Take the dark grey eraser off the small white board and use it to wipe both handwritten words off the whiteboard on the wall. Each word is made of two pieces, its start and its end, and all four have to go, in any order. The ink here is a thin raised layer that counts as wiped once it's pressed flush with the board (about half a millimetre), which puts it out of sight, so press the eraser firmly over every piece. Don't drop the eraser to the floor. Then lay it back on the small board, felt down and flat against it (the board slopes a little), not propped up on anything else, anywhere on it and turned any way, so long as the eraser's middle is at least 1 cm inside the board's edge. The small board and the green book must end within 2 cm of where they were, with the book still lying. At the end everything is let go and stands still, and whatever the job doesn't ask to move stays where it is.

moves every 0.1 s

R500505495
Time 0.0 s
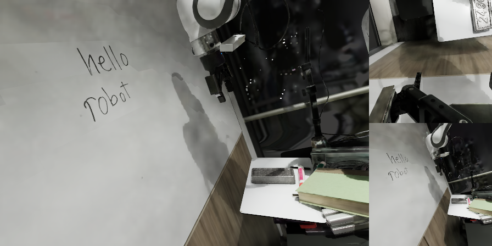C511 R530535427504599513443513419090e625439354

R499511490
R499521481498498499500
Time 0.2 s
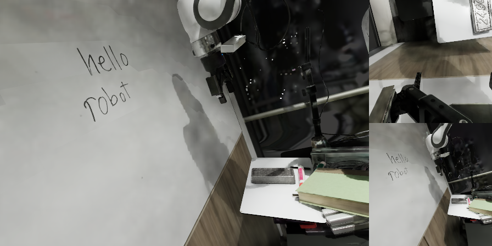C511 R530537426505599513443513419090e625439354

R497528474497497498500
R497539465494495497500
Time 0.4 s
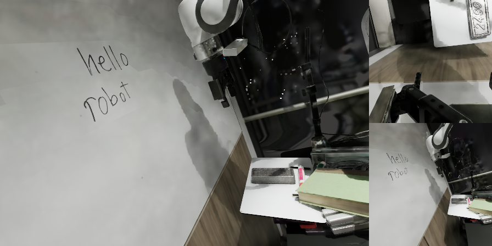C511 R530541422506599512445513417090e624439354

R496547460492494496500
R497554458491492495500
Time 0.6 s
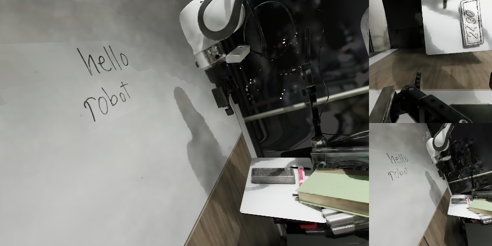C511 R530548416508599508448511415090e623439355

R497558459491491495500
R499561462490490495500
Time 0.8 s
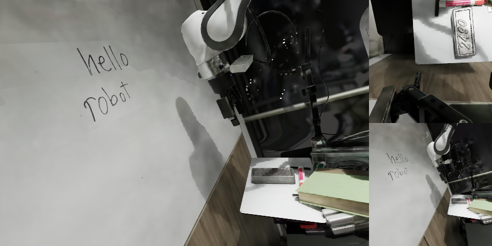C511 R530556410511599504452509413090e619438357

R500563465490490495500
R501563470490491495500
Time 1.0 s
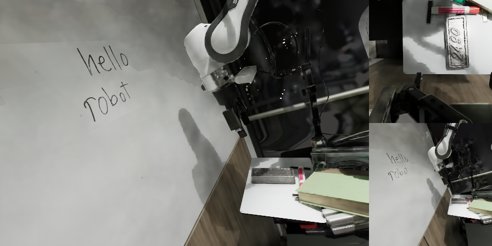C511 R531566405514599500456506410090e615438360

R502563474491491495500
R502557481493494497500
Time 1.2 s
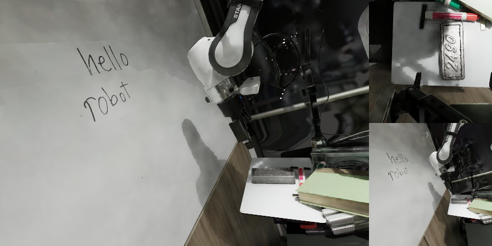C511 R532575401517599497460504409090e609439363

R501551486495496498500
R501538491497498500500
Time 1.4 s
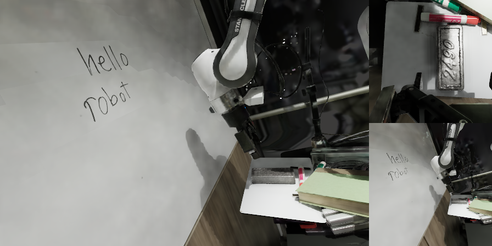C511 R533582400518598495461502408090e603439366

R500528494
R498516496
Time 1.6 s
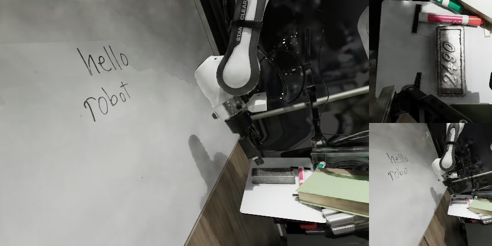C511 R533587399518598494461502408090e600440368

R498507497
R497502498
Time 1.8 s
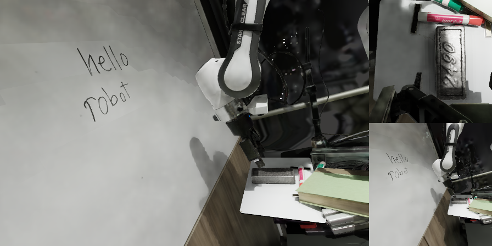C511 R533588399518598494461502408090e599440368

R497499498
R497499498
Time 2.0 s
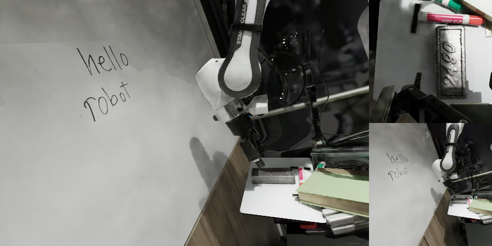C511 R533588399518598494461502408090e599440368

R497499498
R498499498
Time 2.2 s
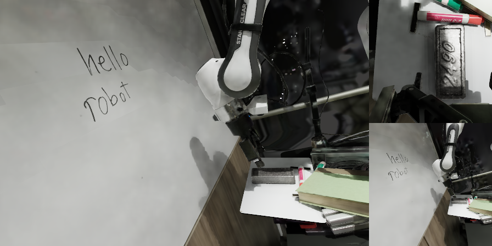C511 R533588399518598494462501408090e599440368

R499499498
hold
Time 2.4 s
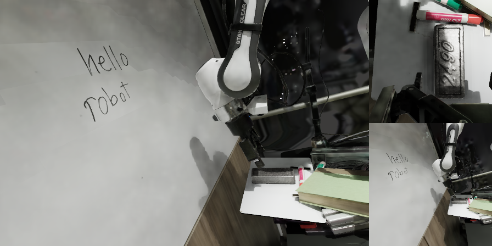C511 R533588399518598494462501408090e599440368

hold
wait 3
R502506500
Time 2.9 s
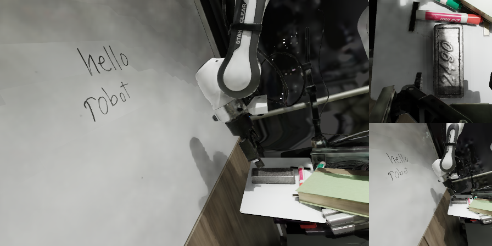C511 R533588398517598494462501407090e599440368

R503512499
R505521499
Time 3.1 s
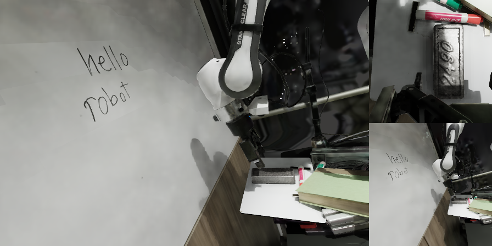C511 R533588398517598494462501407090e599440368

R505527499
R505529499
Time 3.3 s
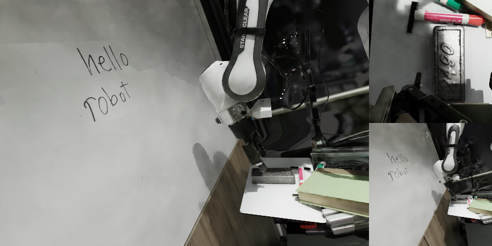C511 R534592398516598494462500407090e597441369

R503523501
R502520502
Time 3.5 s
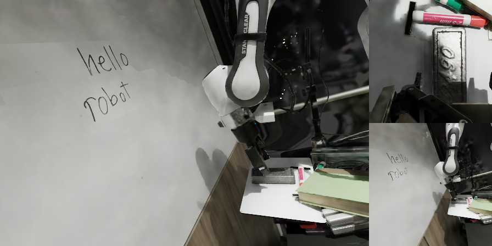C511 R534595397516598494462500407090e595441370

R502517503
R502515503
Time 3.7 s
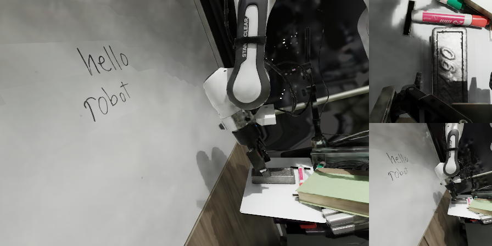C511 R534597397516598493462500407090e593442371

R503515503
R503515503
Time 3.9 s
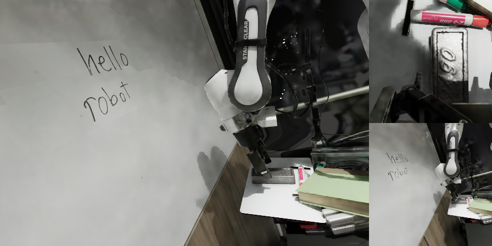C511 R535599397516598493462500407090e592442372

R503515504
R503515504
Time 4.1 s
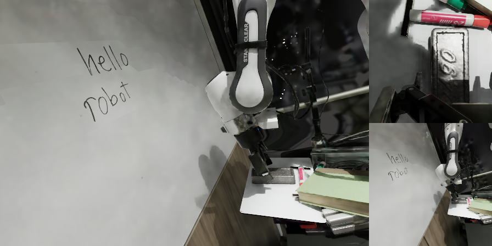C511 R535600396516598493462500407090e590443372

R503512504
R503509505
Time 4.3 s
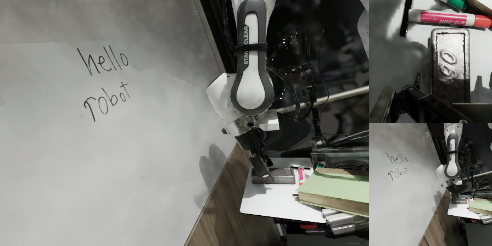C511 R535601396516598493462500407090e589443373

R502506505
R502505505
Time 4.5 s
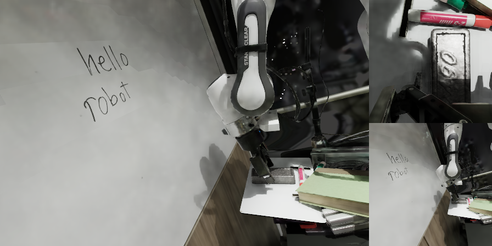C511 R535602396516598493462500407090e589443373

R502504505
R502504505501500498460
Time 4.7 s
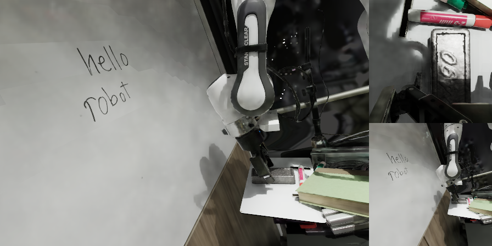C511 R535602396517598493463500407088e589444373

R502504505501500498460
R501503505501500499460
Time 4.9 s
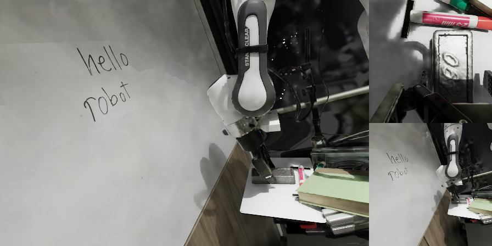C511 R536602397517598493463500407072e589444374

R499502504501500499460
R498500503501500500460
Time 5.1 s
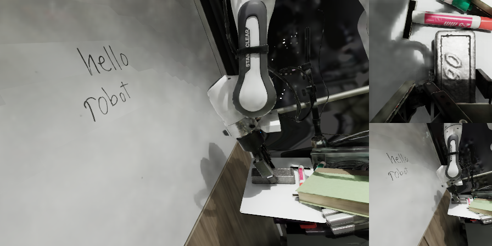C511 R536603397518598494463501407054e588444374

R497500502501500500460
R497500501500500500460
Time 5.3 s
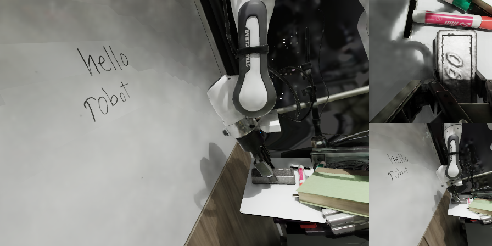C511 R536603397518598494463501407047e588444374

R498500500500500500460
R498500500500500500460
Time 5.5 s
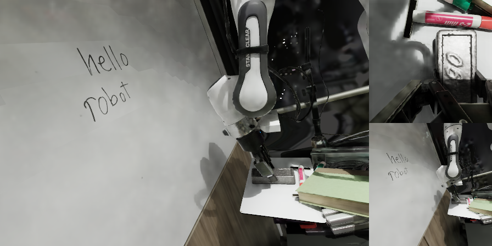C511 R536603397518598494463501407047e588444374

R498500500500500500460
R498500500
R498500500
R498500500
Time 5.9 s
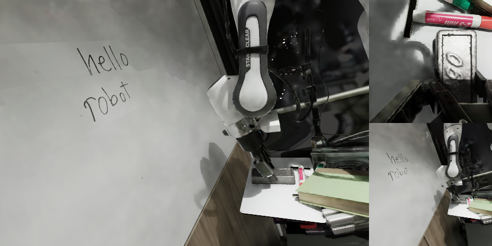C511 R536603397518598494463501407047e588444374

R498500500
hold
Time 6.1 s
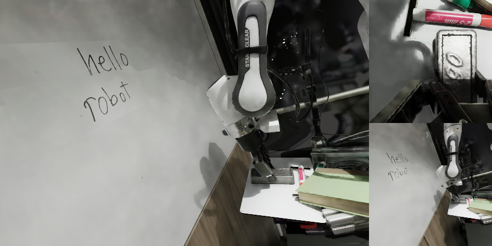C511 R535603398518598494463501407047e588444374

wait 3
R499489499
R499478498
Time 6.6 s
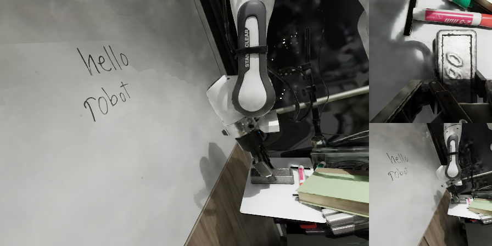C511 R535602398517598494463501407047e588444374

R496458495
R496440490
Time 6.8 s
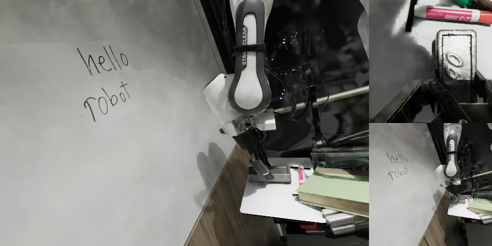C511 R534601398518598495463502407047e589444373

R492423484501501502490
R489414478502501506490
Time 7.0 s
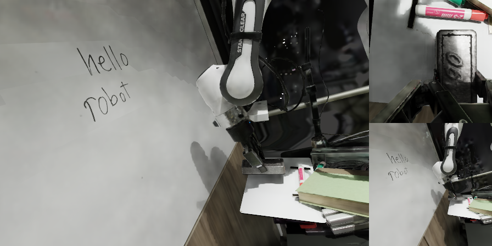C511 R531590398518598496463503407047e597441369

R495433478501501505490
R494435475503501510490
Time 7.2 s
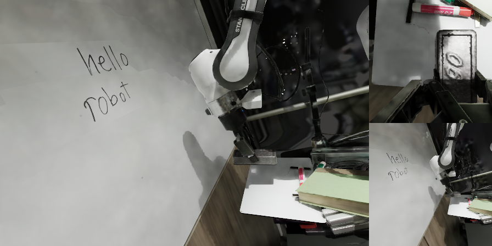C511 R528581397515599497463503407047e603439365

R493436474505501515490
R489431470507502520490
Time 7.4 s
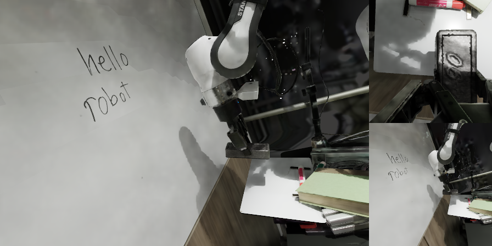C511 R523571394507600501462503408047e612438360

R489426467508502523490
R487425467509502526490
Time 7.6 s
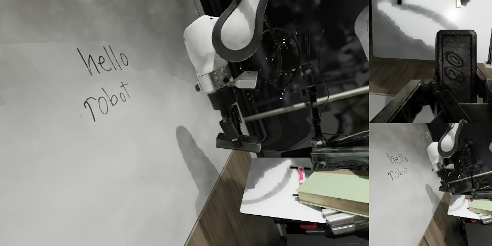C511 R519560391497600505461504408047e622439355

R486427468510502527490
R484430469511502528490
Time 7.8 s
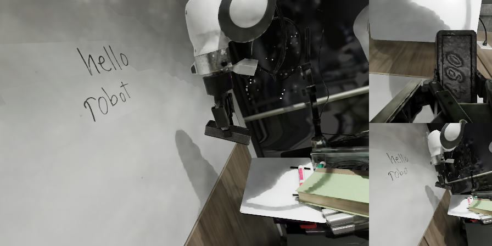C511 R514548387484598511460504409047e632441350

R482433470511502528490
R480435472511502527490
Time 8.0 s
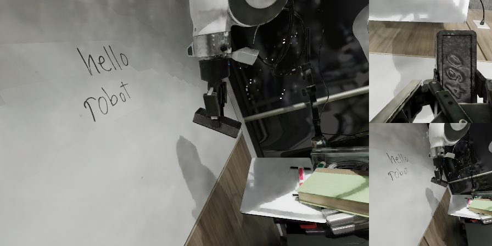C511 R509538383470594517458503409047e640444346

R478437474511502527490
R475439477511502526490
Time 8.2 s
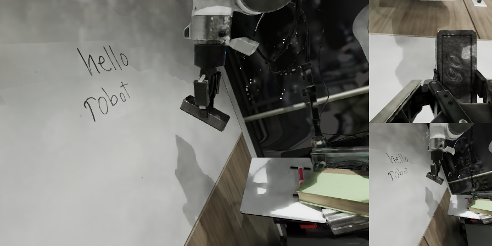C511 R504528378458588522457502410047e645446343

R474440480512502526490
R471441484513502525490
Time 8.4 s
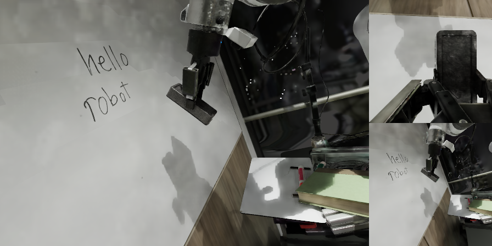C511 R499520374449582525457500410047e648448340

R469441487513503525490
R465440489513503525490
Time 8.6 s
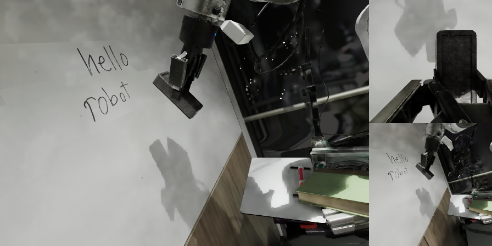C511 R494512371439573529457500410047e648450336

R461439490513503525490
R458440492513503525490
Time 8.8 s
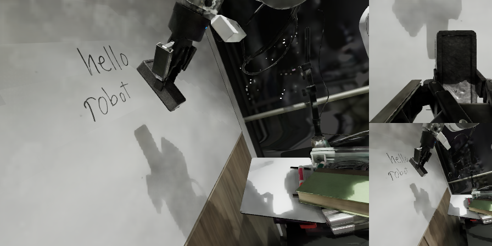C511 R486500368428560534456498410047e645451329

R455441494513504524490
R452443497512504520490
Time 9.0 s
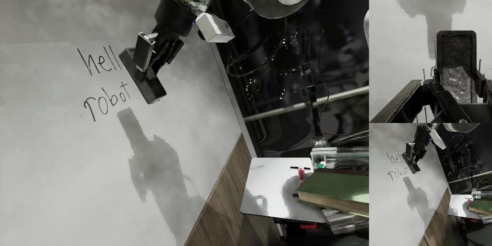C511 R478491366421549538455497411047e640452322

R449444499511504516490
R450450502508503510490
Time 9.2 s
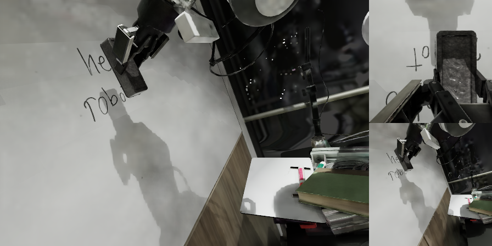C511 R471484365418540541454497411047e633453317

R451456504506502506490
R460468505504501503490
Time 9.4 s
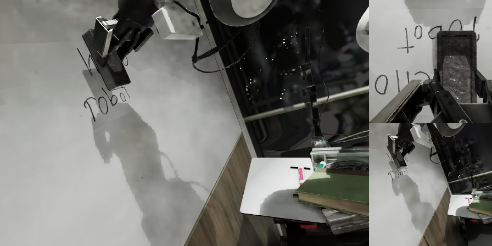C511 R464477365417536543453498412047e627453315

R467479506
R479490506
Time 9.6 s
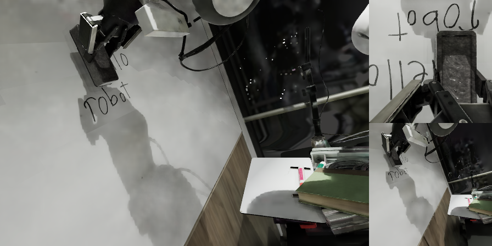C511 R460473365416534543454497411047e623452315

R489498504
R495502503
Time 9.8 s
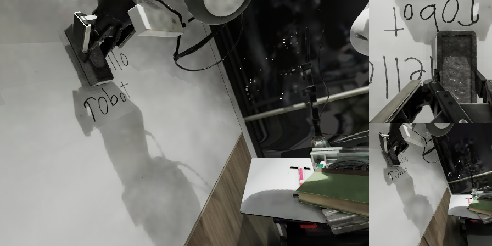C511 R458472366416534542454497411047e621451316

R499504502502501498490
R500504503502501498490
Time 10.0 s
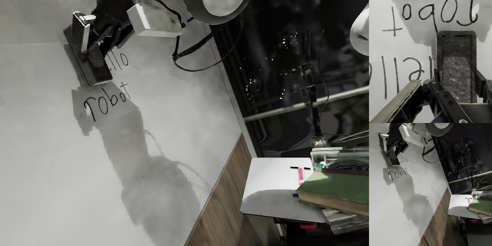C511 R457472365416535542454496411047e621451316

R501504503502502498490
R501503504502502498490
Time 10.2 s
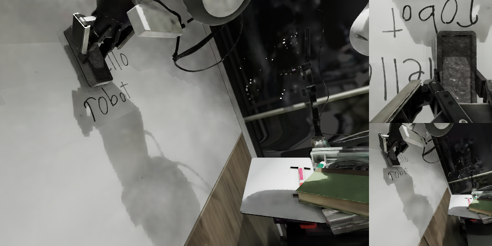C511 R457473365416535542454497411047e621451316

R501502503502501498490
R502500503
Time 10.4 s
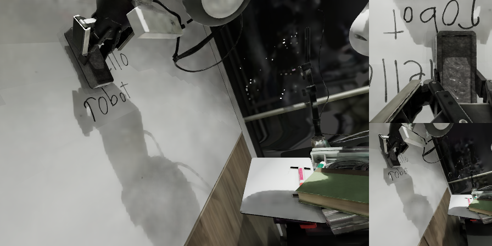C511 R457473366417536543453498412047e620451316

R502499502
R502499501
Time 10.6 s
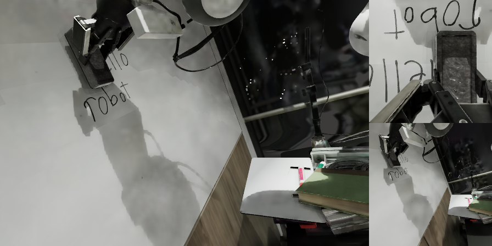C511 R457473366417536543453498412047e620451316

R502498501
R502498501
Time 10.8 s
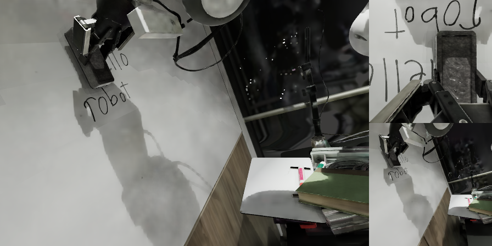C511 R457473366417536543453499412047e620451316

R501499501
hold
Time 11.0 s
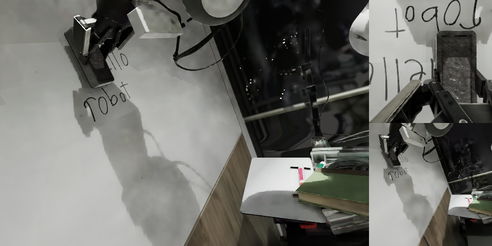C511 R457473366417536543453499412047e621452316

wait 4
R499499502
R495498505
R492497508
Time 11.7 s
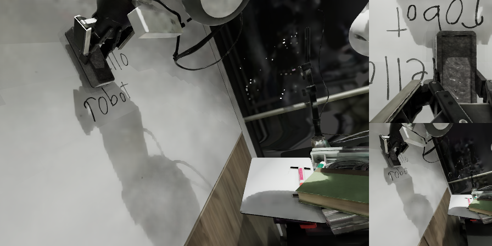C511 R457472367417535544453499412047e620452316

R488497509
R486498507
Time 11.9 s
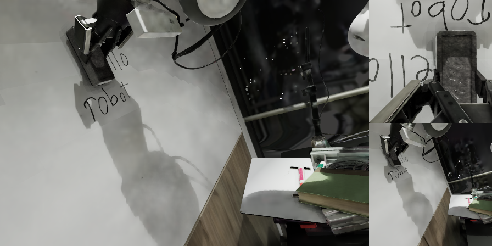C511 R457471369418535545452500412047e619451316

R485500504
R484502501
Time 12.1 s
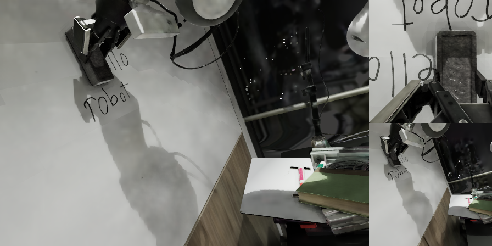C511 R456471371418535546451500413047e618451316

R484502500
R487502502
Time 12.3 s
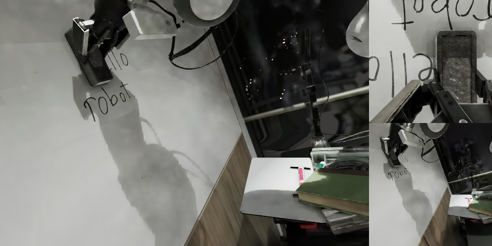C511 R455471371418535546451500413047e617451316

R490502505
R494502512
R498502518
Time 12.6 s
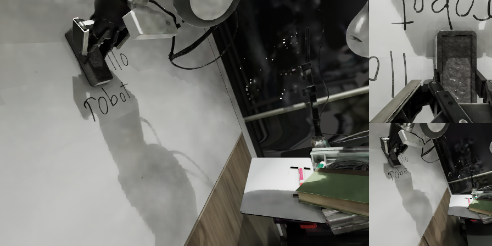C511 R455471371418535546451500413047e617451317

R503502525
R507502532
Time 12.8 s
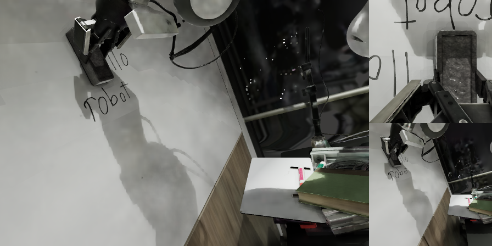C511 R456471373418535545452501412047e618450317

R511503536
R514505534e506489521
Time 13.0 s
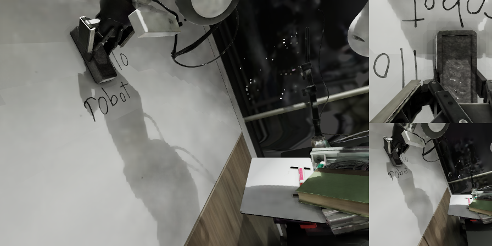C511 R458470376418535546451501413048e619450319

R516506538
R514507534498498501490
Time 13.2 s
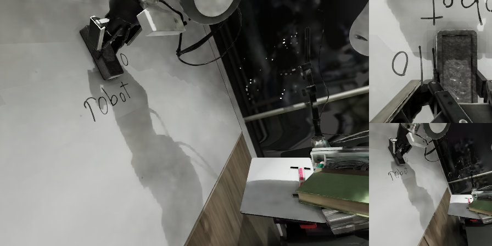C511 R461469382418535546451501413048e620449321

R511508529498498500490
R508508527498497500490
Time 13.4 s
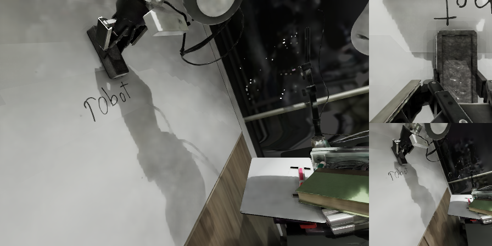C511 R463469386419535546451501413048e621448323

R507508527498497500490
R506508527498497501490
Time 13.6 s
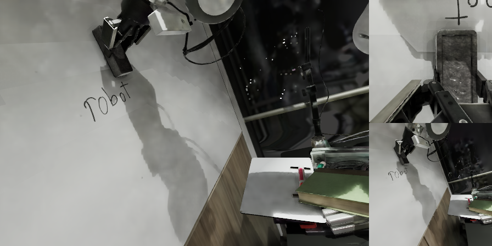C511 R465469390419535546451500413047e622447325

R507508527498497501490
R507508528
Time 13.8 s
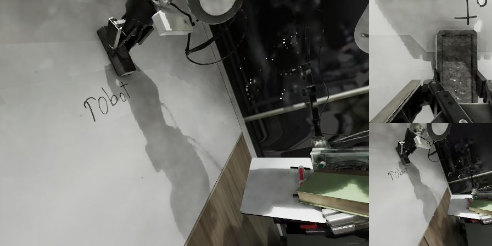C511 R466469392418535546451500413047e623446326

R507508526
R506508522
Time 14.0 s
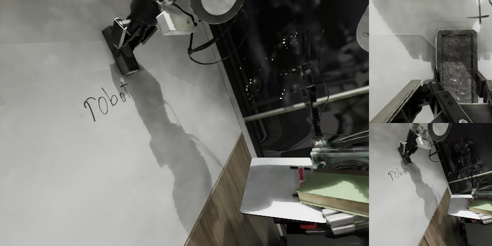C511 R468469397418535546451500413047e624445329

R505511507
R503513495
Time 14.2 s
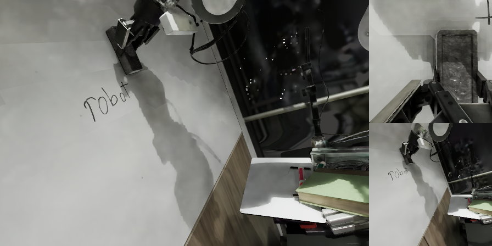C511 R469470399419536546451500413047e624445330

R498520477
R494524463500497501490
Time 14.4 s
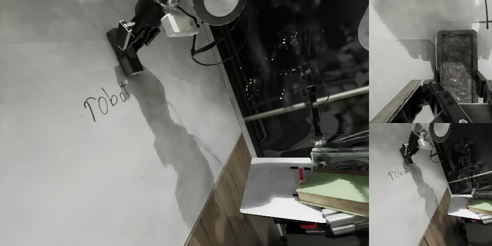C511 R469471398419536545451500413047e624445330

R492523463
R491524463
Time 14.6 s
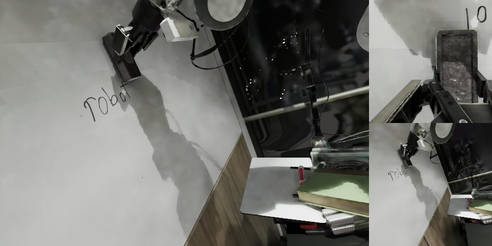C511 R467474392418537544453501412047e624445328

R489524465
R488523468499501503490
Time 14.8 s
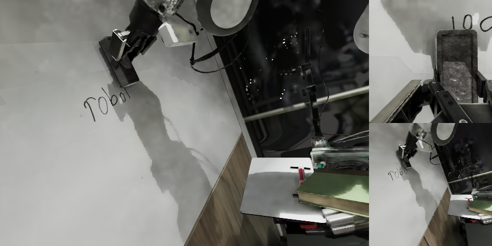C511 R465477387418537544454501411047e622447324

R486524466498501503490
R484523465498501503490
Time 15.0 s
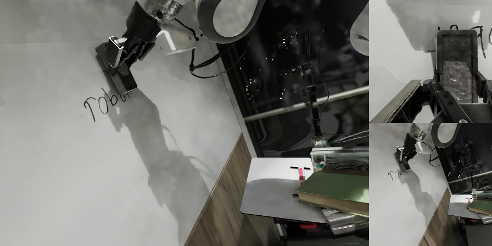C511 R463482381418537544453501412047e620449320

R484520467498501503490
R481519466499501503490
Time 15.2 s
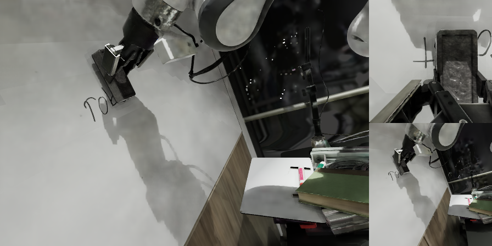C511 R460486376418538544453501412047e617451316

R478518466499501504490
R478517468499501504490
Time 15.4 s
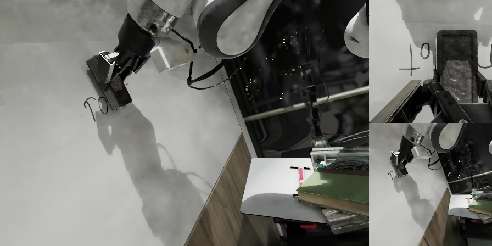C511 R458489371418537544453502412047e615453313

R478516471499501504490
R480512476499500503490
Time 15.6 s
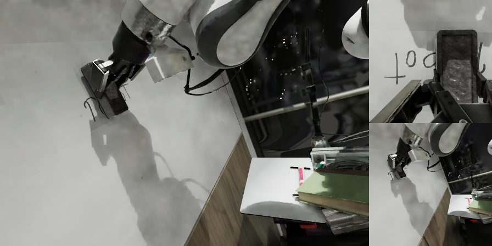C511 R455492366418537544453502412047e613456310

R481509480498500503490
R483507484498500503490
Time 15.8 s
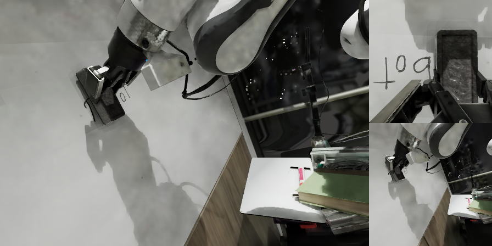C511 R453494364418537544453502412047e611457308

R484506486498501503490
R486504490498501503490
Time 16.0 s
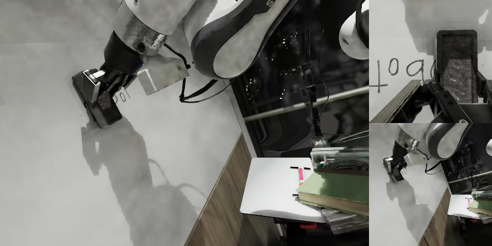C511 R451495363418537544454502411047e609458307

R487503492498501503490
R487503493498501503490
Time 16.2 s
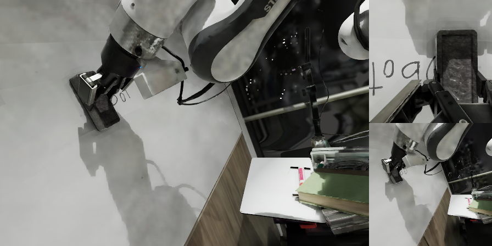C511 R450495362418537544453502412047e608459307

R487503493498501503490
R486503492498500503490
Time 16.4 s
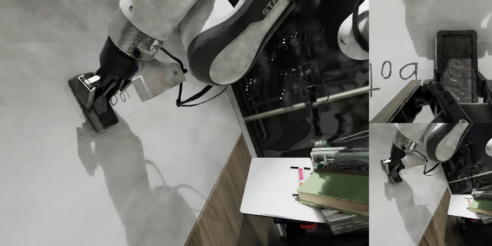C511 R449496361418536544453502412047e607459306

R486504491498500503490
R487503492497500502490
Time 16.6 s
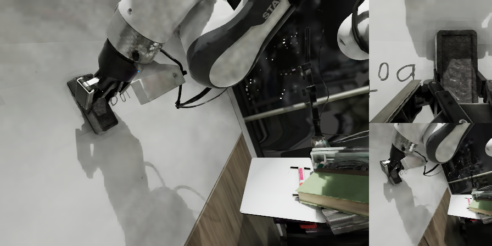C511 R448497361418536545453502412047e606460305

R489501493497500502490
R491500494497500502490
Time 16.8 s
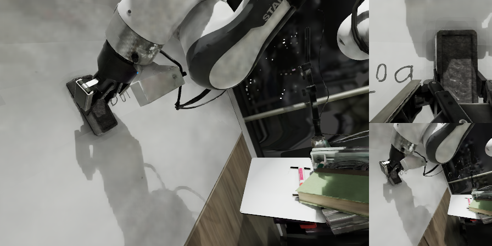C511 R448497360418536545453502412047e606460305

R492499495497500502490
R500500500500500500490
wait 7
R499500498498500501490
R498500497497500502490
R496500496497500502490
R495500495497500502490
R494499495497500502490
R493499495497500502490
R491499496497500502490
R490499497497500502490
R491499500497500502490
R494499504497500502490
R498498511497500502490
R502498518497500502490
R506498525497500502490
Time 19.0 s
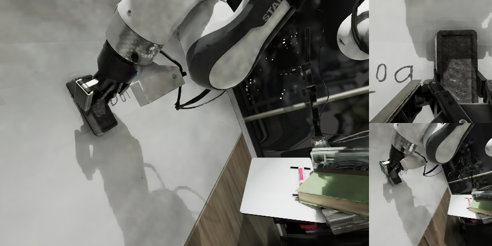C511 R448497360418536545453502412047e606460305

R511497533497500502490
R514497539497500502490
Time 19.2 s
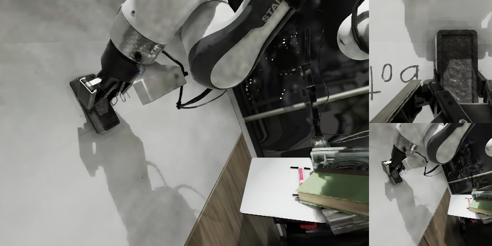C511 R449497363418535545453501412047e606460306

R515497541
R516498539
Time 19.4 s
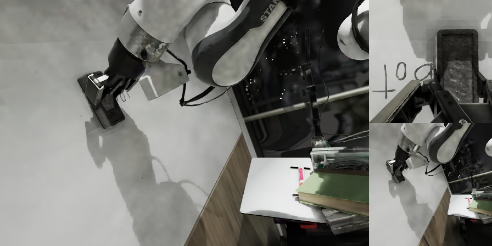C511 R451496367418535545452501412048e606459307

R516499537e502482522
R519499541
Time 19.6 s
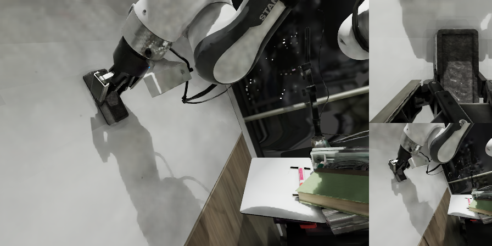C511 R453495372418534546452501413048e607457308

R517501538497498500490
R515502534497498500490
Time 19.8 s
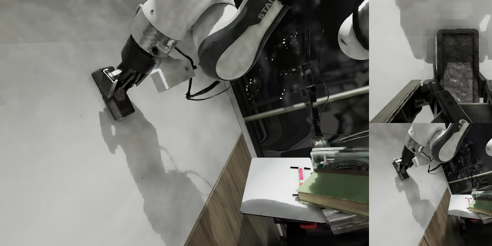C511 R456495377418535546451501413048e607455310

R513502529497498500490
R508503522498498500490
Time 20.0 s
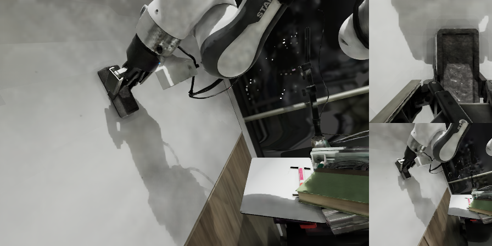C511 R457495381418535546451501413047e608454313

R508503519498498500490
R509502517
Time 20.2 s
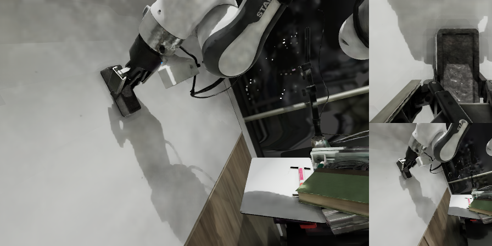C511 R458495383418535546451501413047e608453314

R509501518
R509501516498498501490
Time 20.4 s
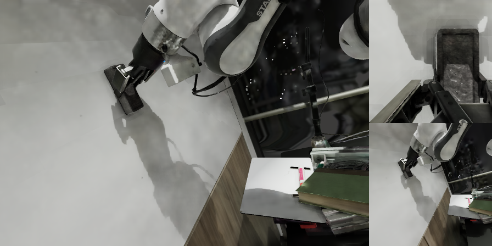C511 R460494385419535546451501413047e609452315

R504502511498498501490
R502502510498497501490
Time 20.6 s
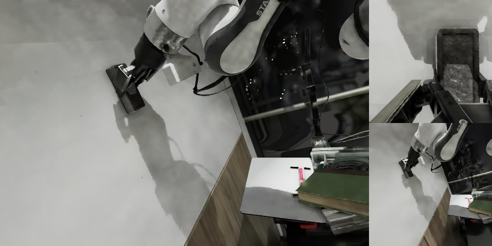C511 R460494386419535546451501413047e609452315

R501502512498497501490e496490517
R501502515497497501490
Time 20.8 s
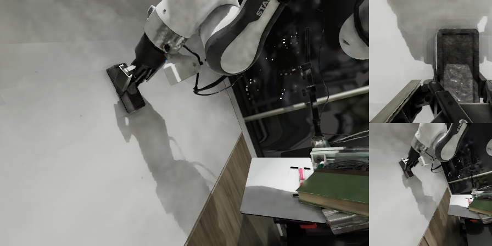C511 R461494387418535546452502412047e609451316

R499502515497498501490
R499502514497499501490
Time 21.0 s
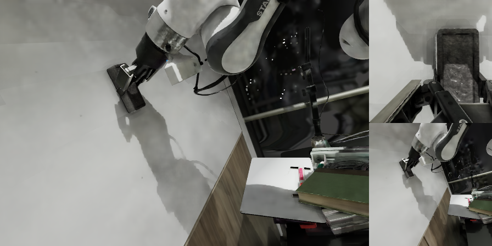C511 R461494387418535545453502412047e609451317

R500502513497500501490
R502502513497500501490
R503502512497500501490
R500500500500500500490
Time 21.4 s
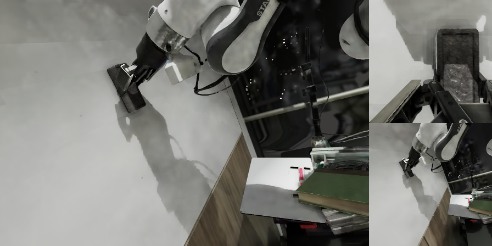C511 R461494387418535545452502412047e609451317

R500500500
hold
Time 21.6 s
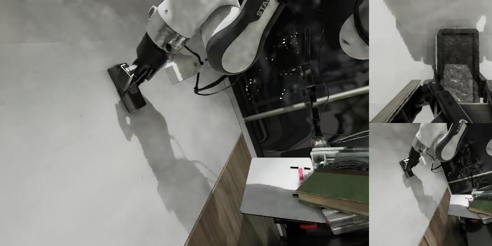C511 R461494387418535545452502412047e609451317

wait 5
R509502495
R519503491
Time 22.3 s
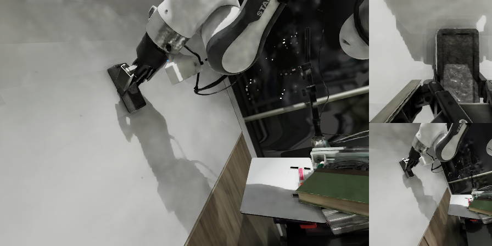C511 R461494387418535545453502412047e609451317

R532510489499500498490
R544517488498500497490
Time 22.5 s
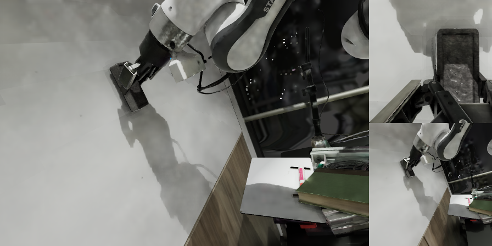C511 R464495386418536545453502412047e613451316

R546520489498500496490
R548526493496500492490
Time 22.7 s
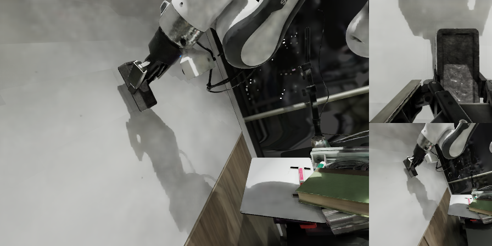C511 R470497384419538544453502412047e619451317

R548530497494500488490
R545532498493499486490
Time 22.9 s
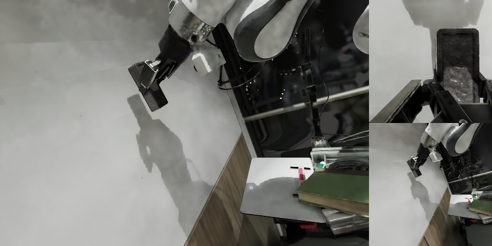C511 R477500384422544544452503412047e626450319

R542536499492498484490
R540541499491497482490
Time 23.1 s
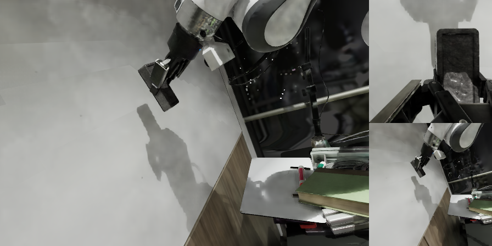C511 R483504385425551543452503412047e634449324

R534540499491497483490
R532542499490497483490
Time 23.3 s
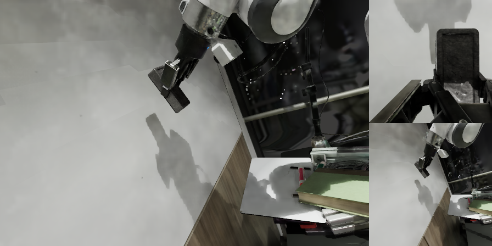C511 R488508386430559540453504412047e639448330

R532545500490497482490
R528543499490497483490
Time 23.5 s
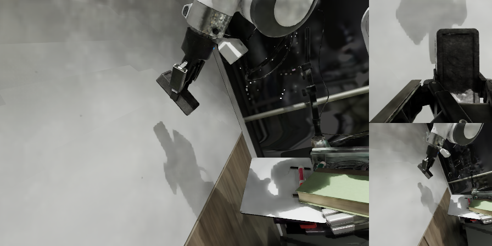C511 R492512387434564539453505412047e642448333

R528544499490497483490
R528546499489497482490
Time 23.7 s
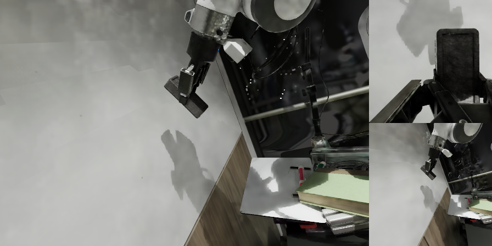C511 R497518388441573535454505411047e644447338

R525543498490497484490
R525545499489497483490
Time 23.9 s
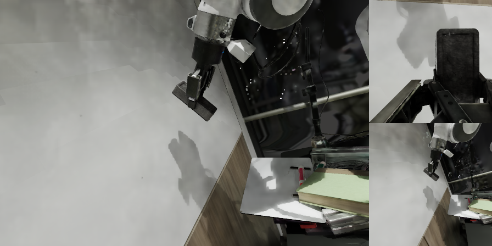C511 R501524389447579532455506411047e645447342

R525547499489497482490
R522544498489497484490
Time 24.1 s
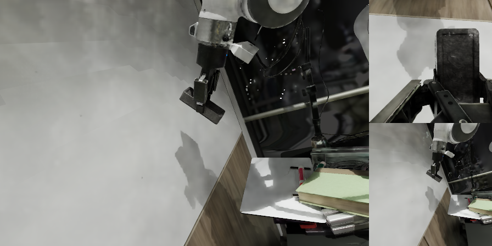C511 R505529390454584528456506411047e645446344

R522545499489497483490
R522547499488497482490
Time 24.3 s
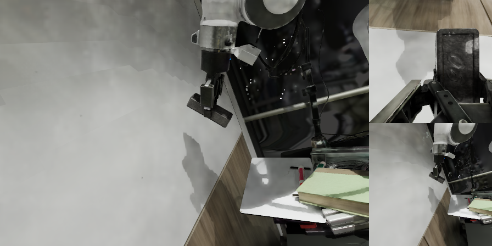C511 R509535391461589525457506410047e644445346

R519543499489497483490
R517544499489497483490
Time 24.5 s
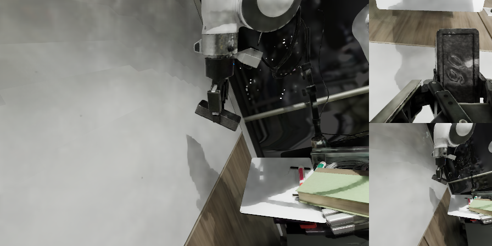C511 R513541392468593521458506409047e642444348

R516545499488498482490
R513542499489498483490
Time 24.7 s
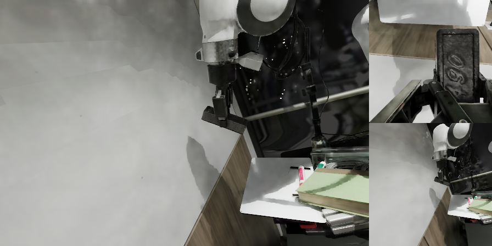C511 R516546393476596517459506409047e639442350

R513544499489498483490
R513546500488498482490
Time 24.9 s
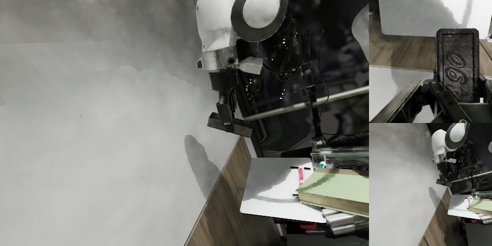C511 R519552394484598513460505409047e634441353

R512543499489498483490
R511545500489499482490
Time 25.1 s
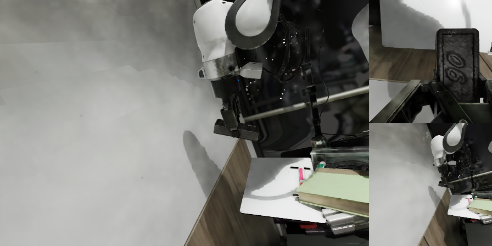C511 R521556395490599509461505408047e630440355

R511547501489499481490
R510545501489499483490
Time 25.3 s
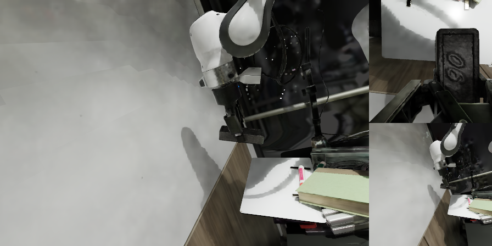C511 R524563395500600505462504408047e623439358

R509548502490499485490
R509550503491499487490
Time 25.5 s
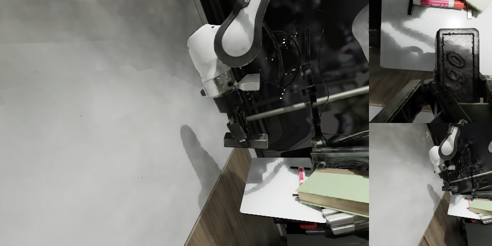C511 R526569396507600501463504407047e616438361

R511552503492500487490
R508541501493500490490
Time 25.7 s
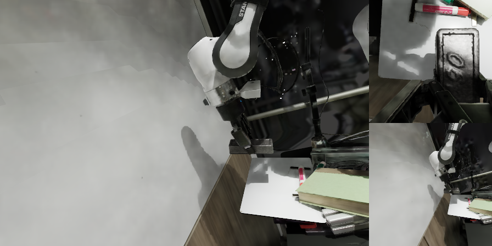C511 R528574397512599499463503407047e611438363

R506542501495500494490
R505545501496500497490
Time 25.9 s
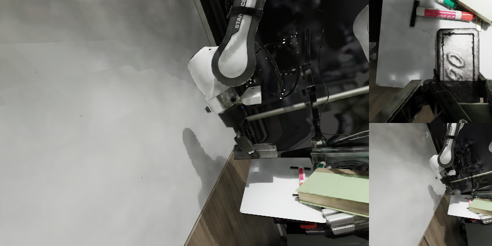C511 R530580398517598497464503407047e604439366

R505549501497501499490
R505543500
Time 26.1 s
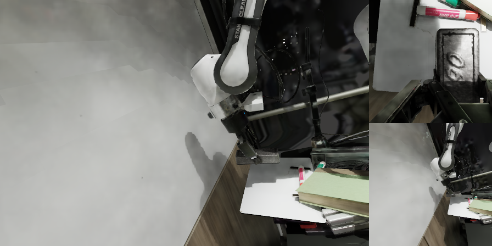C511 R530586398518598496464503407047e600440368

R506541499
R505537498
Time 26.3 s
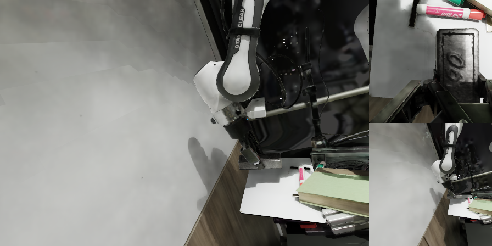C511 R531591399518598495463502407047e595441370

R505534497
R505531497
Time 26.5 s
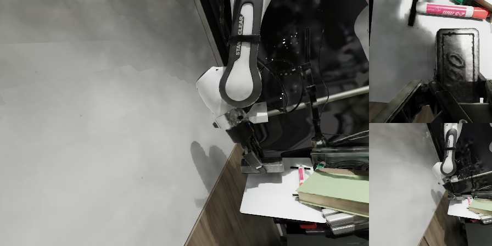C511 R531594399518598495463502407047e592442371

R505527497
R505521497
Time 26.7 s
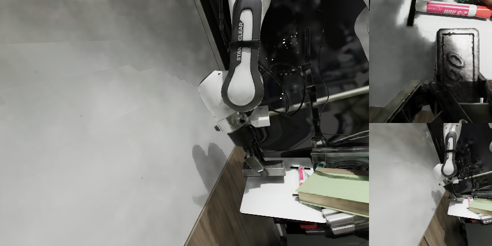C511 R532597399518598495463502407047e590443372

R504518496
R504517496
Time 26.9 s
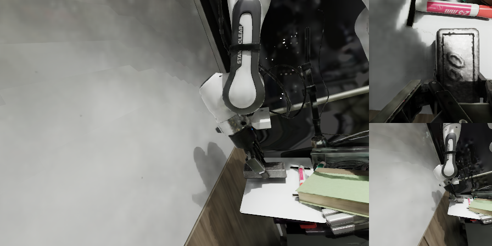C511 R532599399518598495463502407047e589444373

R504517496
R504517496
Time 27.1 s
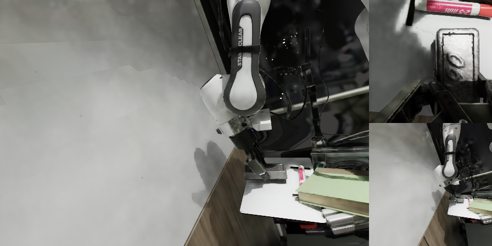C511 R532600399518598495463502407047e588444373

R504518496
R504515496
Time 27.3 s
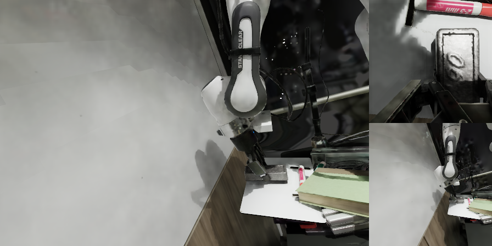C511 R532602399518598495463502407047e586445374

R504513496
R504510496
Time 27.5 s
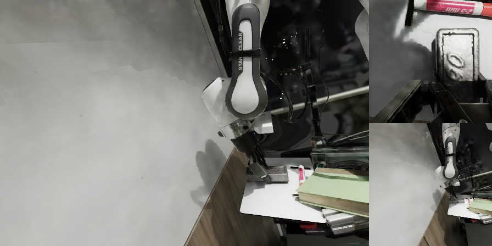C511 R532602399518598494463502407047e586445374

R503508496
R503507496
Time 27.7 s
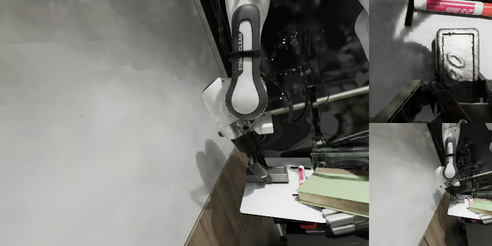C511 R532603399518598494463502407047e585445374

R503507496
R503507496
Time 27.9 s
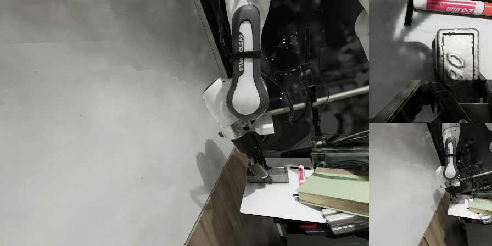C511 R532603399518598495463502407047e585445375

R503505497
R501502497
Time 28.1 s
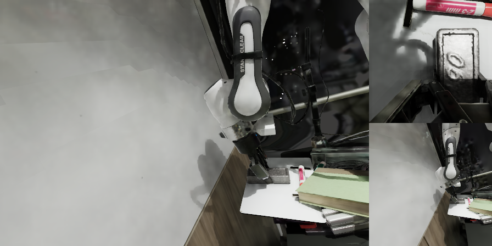C511 R533604399518598494463501407047e585445375

R501501498e498500496
R501501498
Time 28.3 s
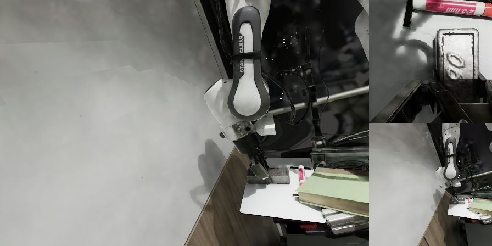C511 R533604399517598494463501407047e585445375

R501501498
R501501498
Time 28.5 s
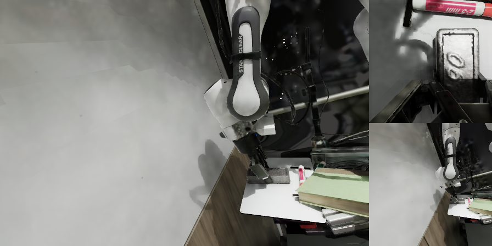C511 R533604399517598494463501407047e585445374

R501501498
R501501498
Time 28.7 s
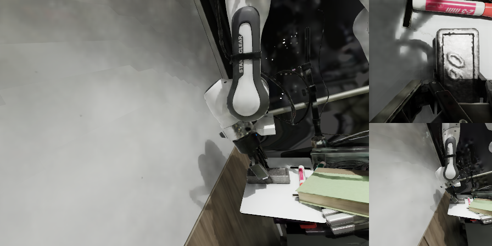C511 R533604399517598494463501407047e585445374

R501501498
R501501498500500500515
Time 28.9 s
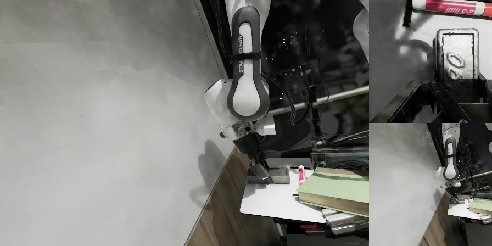C511 R533604399517598494463501407047e584445374

R501501498500500500515
R501501498500500500515
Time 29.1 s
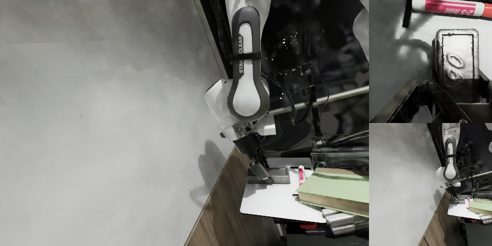C511 R533604399517598494463501407053e584445374

R501501498500500500509
R499499500
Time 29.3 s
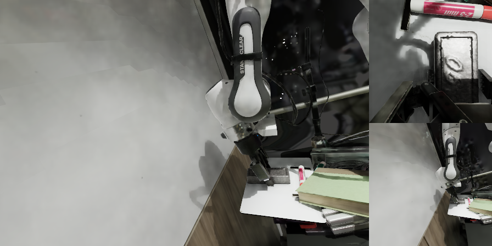C511 R533605398517598494463500407062e584445374

R498498501
R498498502
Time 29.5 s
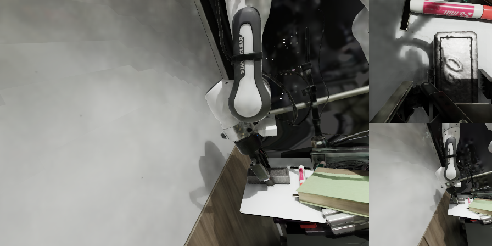C511 R533605398517598494463501407062e584445374

R498498502
R498498502
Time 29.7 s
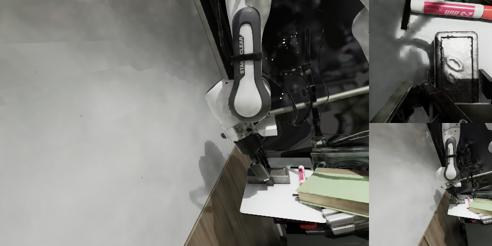C511 R533605398517598494463501407062e584445374

R498498501
R498498501
R497491501500500500528
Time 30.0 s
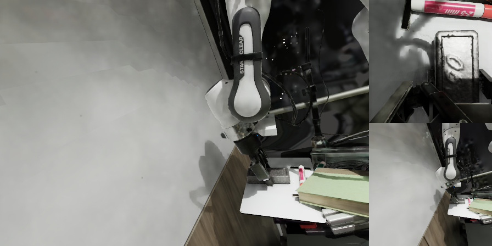C511 R533605398517598494463501407062e584445374

R497485501500500500528
R495470501500500499525
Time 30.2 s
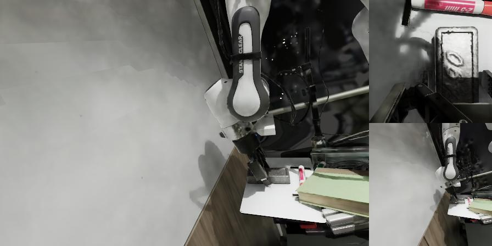C511 R532603399516598494463501407079e585445373

R496457501500500499516
R495447501500500498507
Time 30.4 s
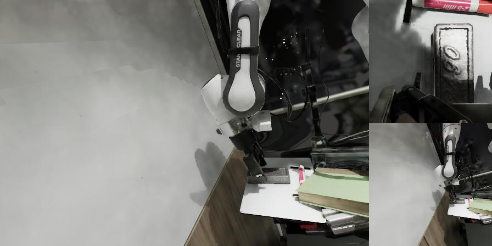C511 R530599399516598494463500407090e588444372

R496442501
R498449501
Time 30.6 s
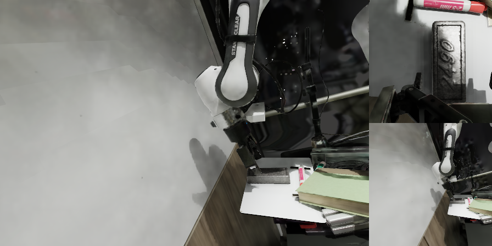C511 R528591399516598493463500407090e594442370

R501458502
R504474502
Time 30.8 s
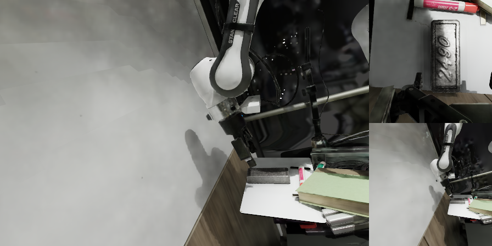C511 R527586399516599493463499407090e598440369

R506486501
R507494501
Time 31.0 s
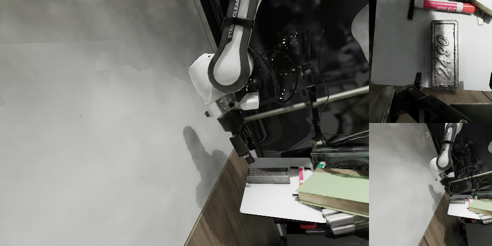C511 R527583399515599493463499407090e600440368

R507498501501500497500
R507498502501500497500
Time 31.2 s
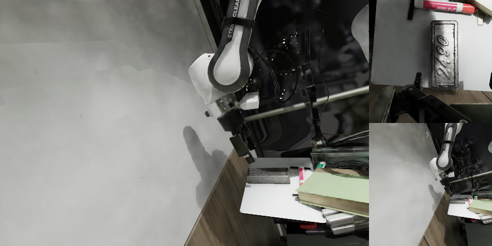C511 R527583399515599493463499407090e600440368

R507498502501500497500
R506498502
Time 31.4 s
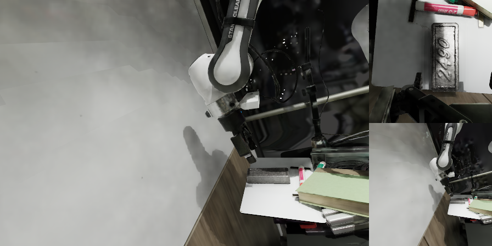C511 R528583399517598493464500407090e600440368

R503498502
R501497501
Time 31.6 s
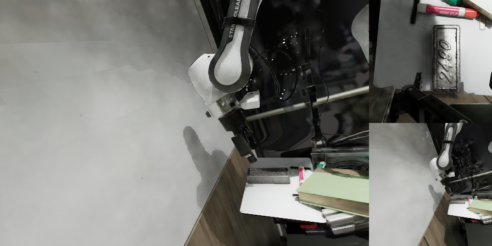C511 R529583400518598494464500407090e600440368

R500498501
hold
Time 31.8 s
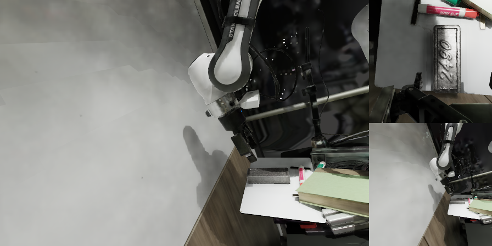C511 R529582400518598494463501407090e601440368

hold
hold
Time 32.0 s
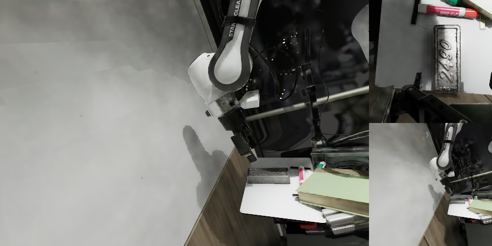C511 R529582400518598494463501407090e601440368

hold
hold
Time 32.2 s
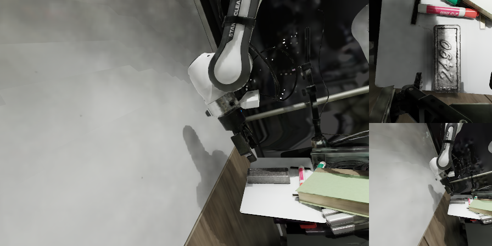C511 R529582400518598494463501407090e601440368

hold
hold
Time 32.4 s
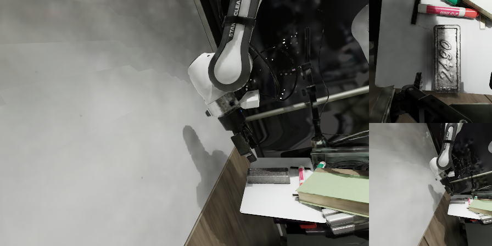C511 R529582400518598494463501407090e601440368

hold
hold
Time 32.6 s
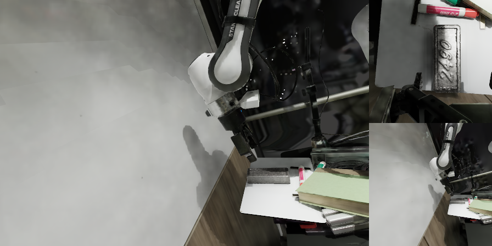C511 R529582400518598494463501407090e601440368

hold
hold
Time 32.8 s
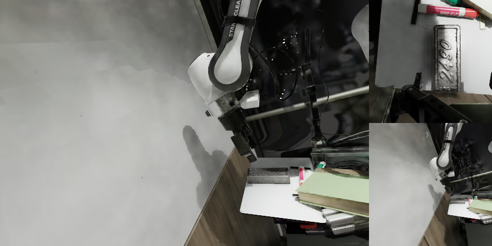C511 R529582400518598494463501407090e601440368

hold
hold
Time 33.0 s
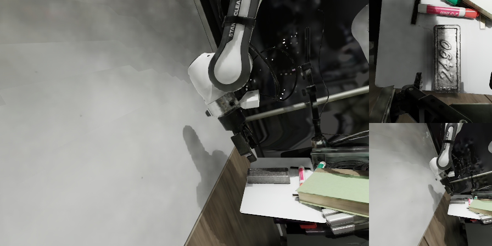C511 R529582400518598494463501407090e601440368

done
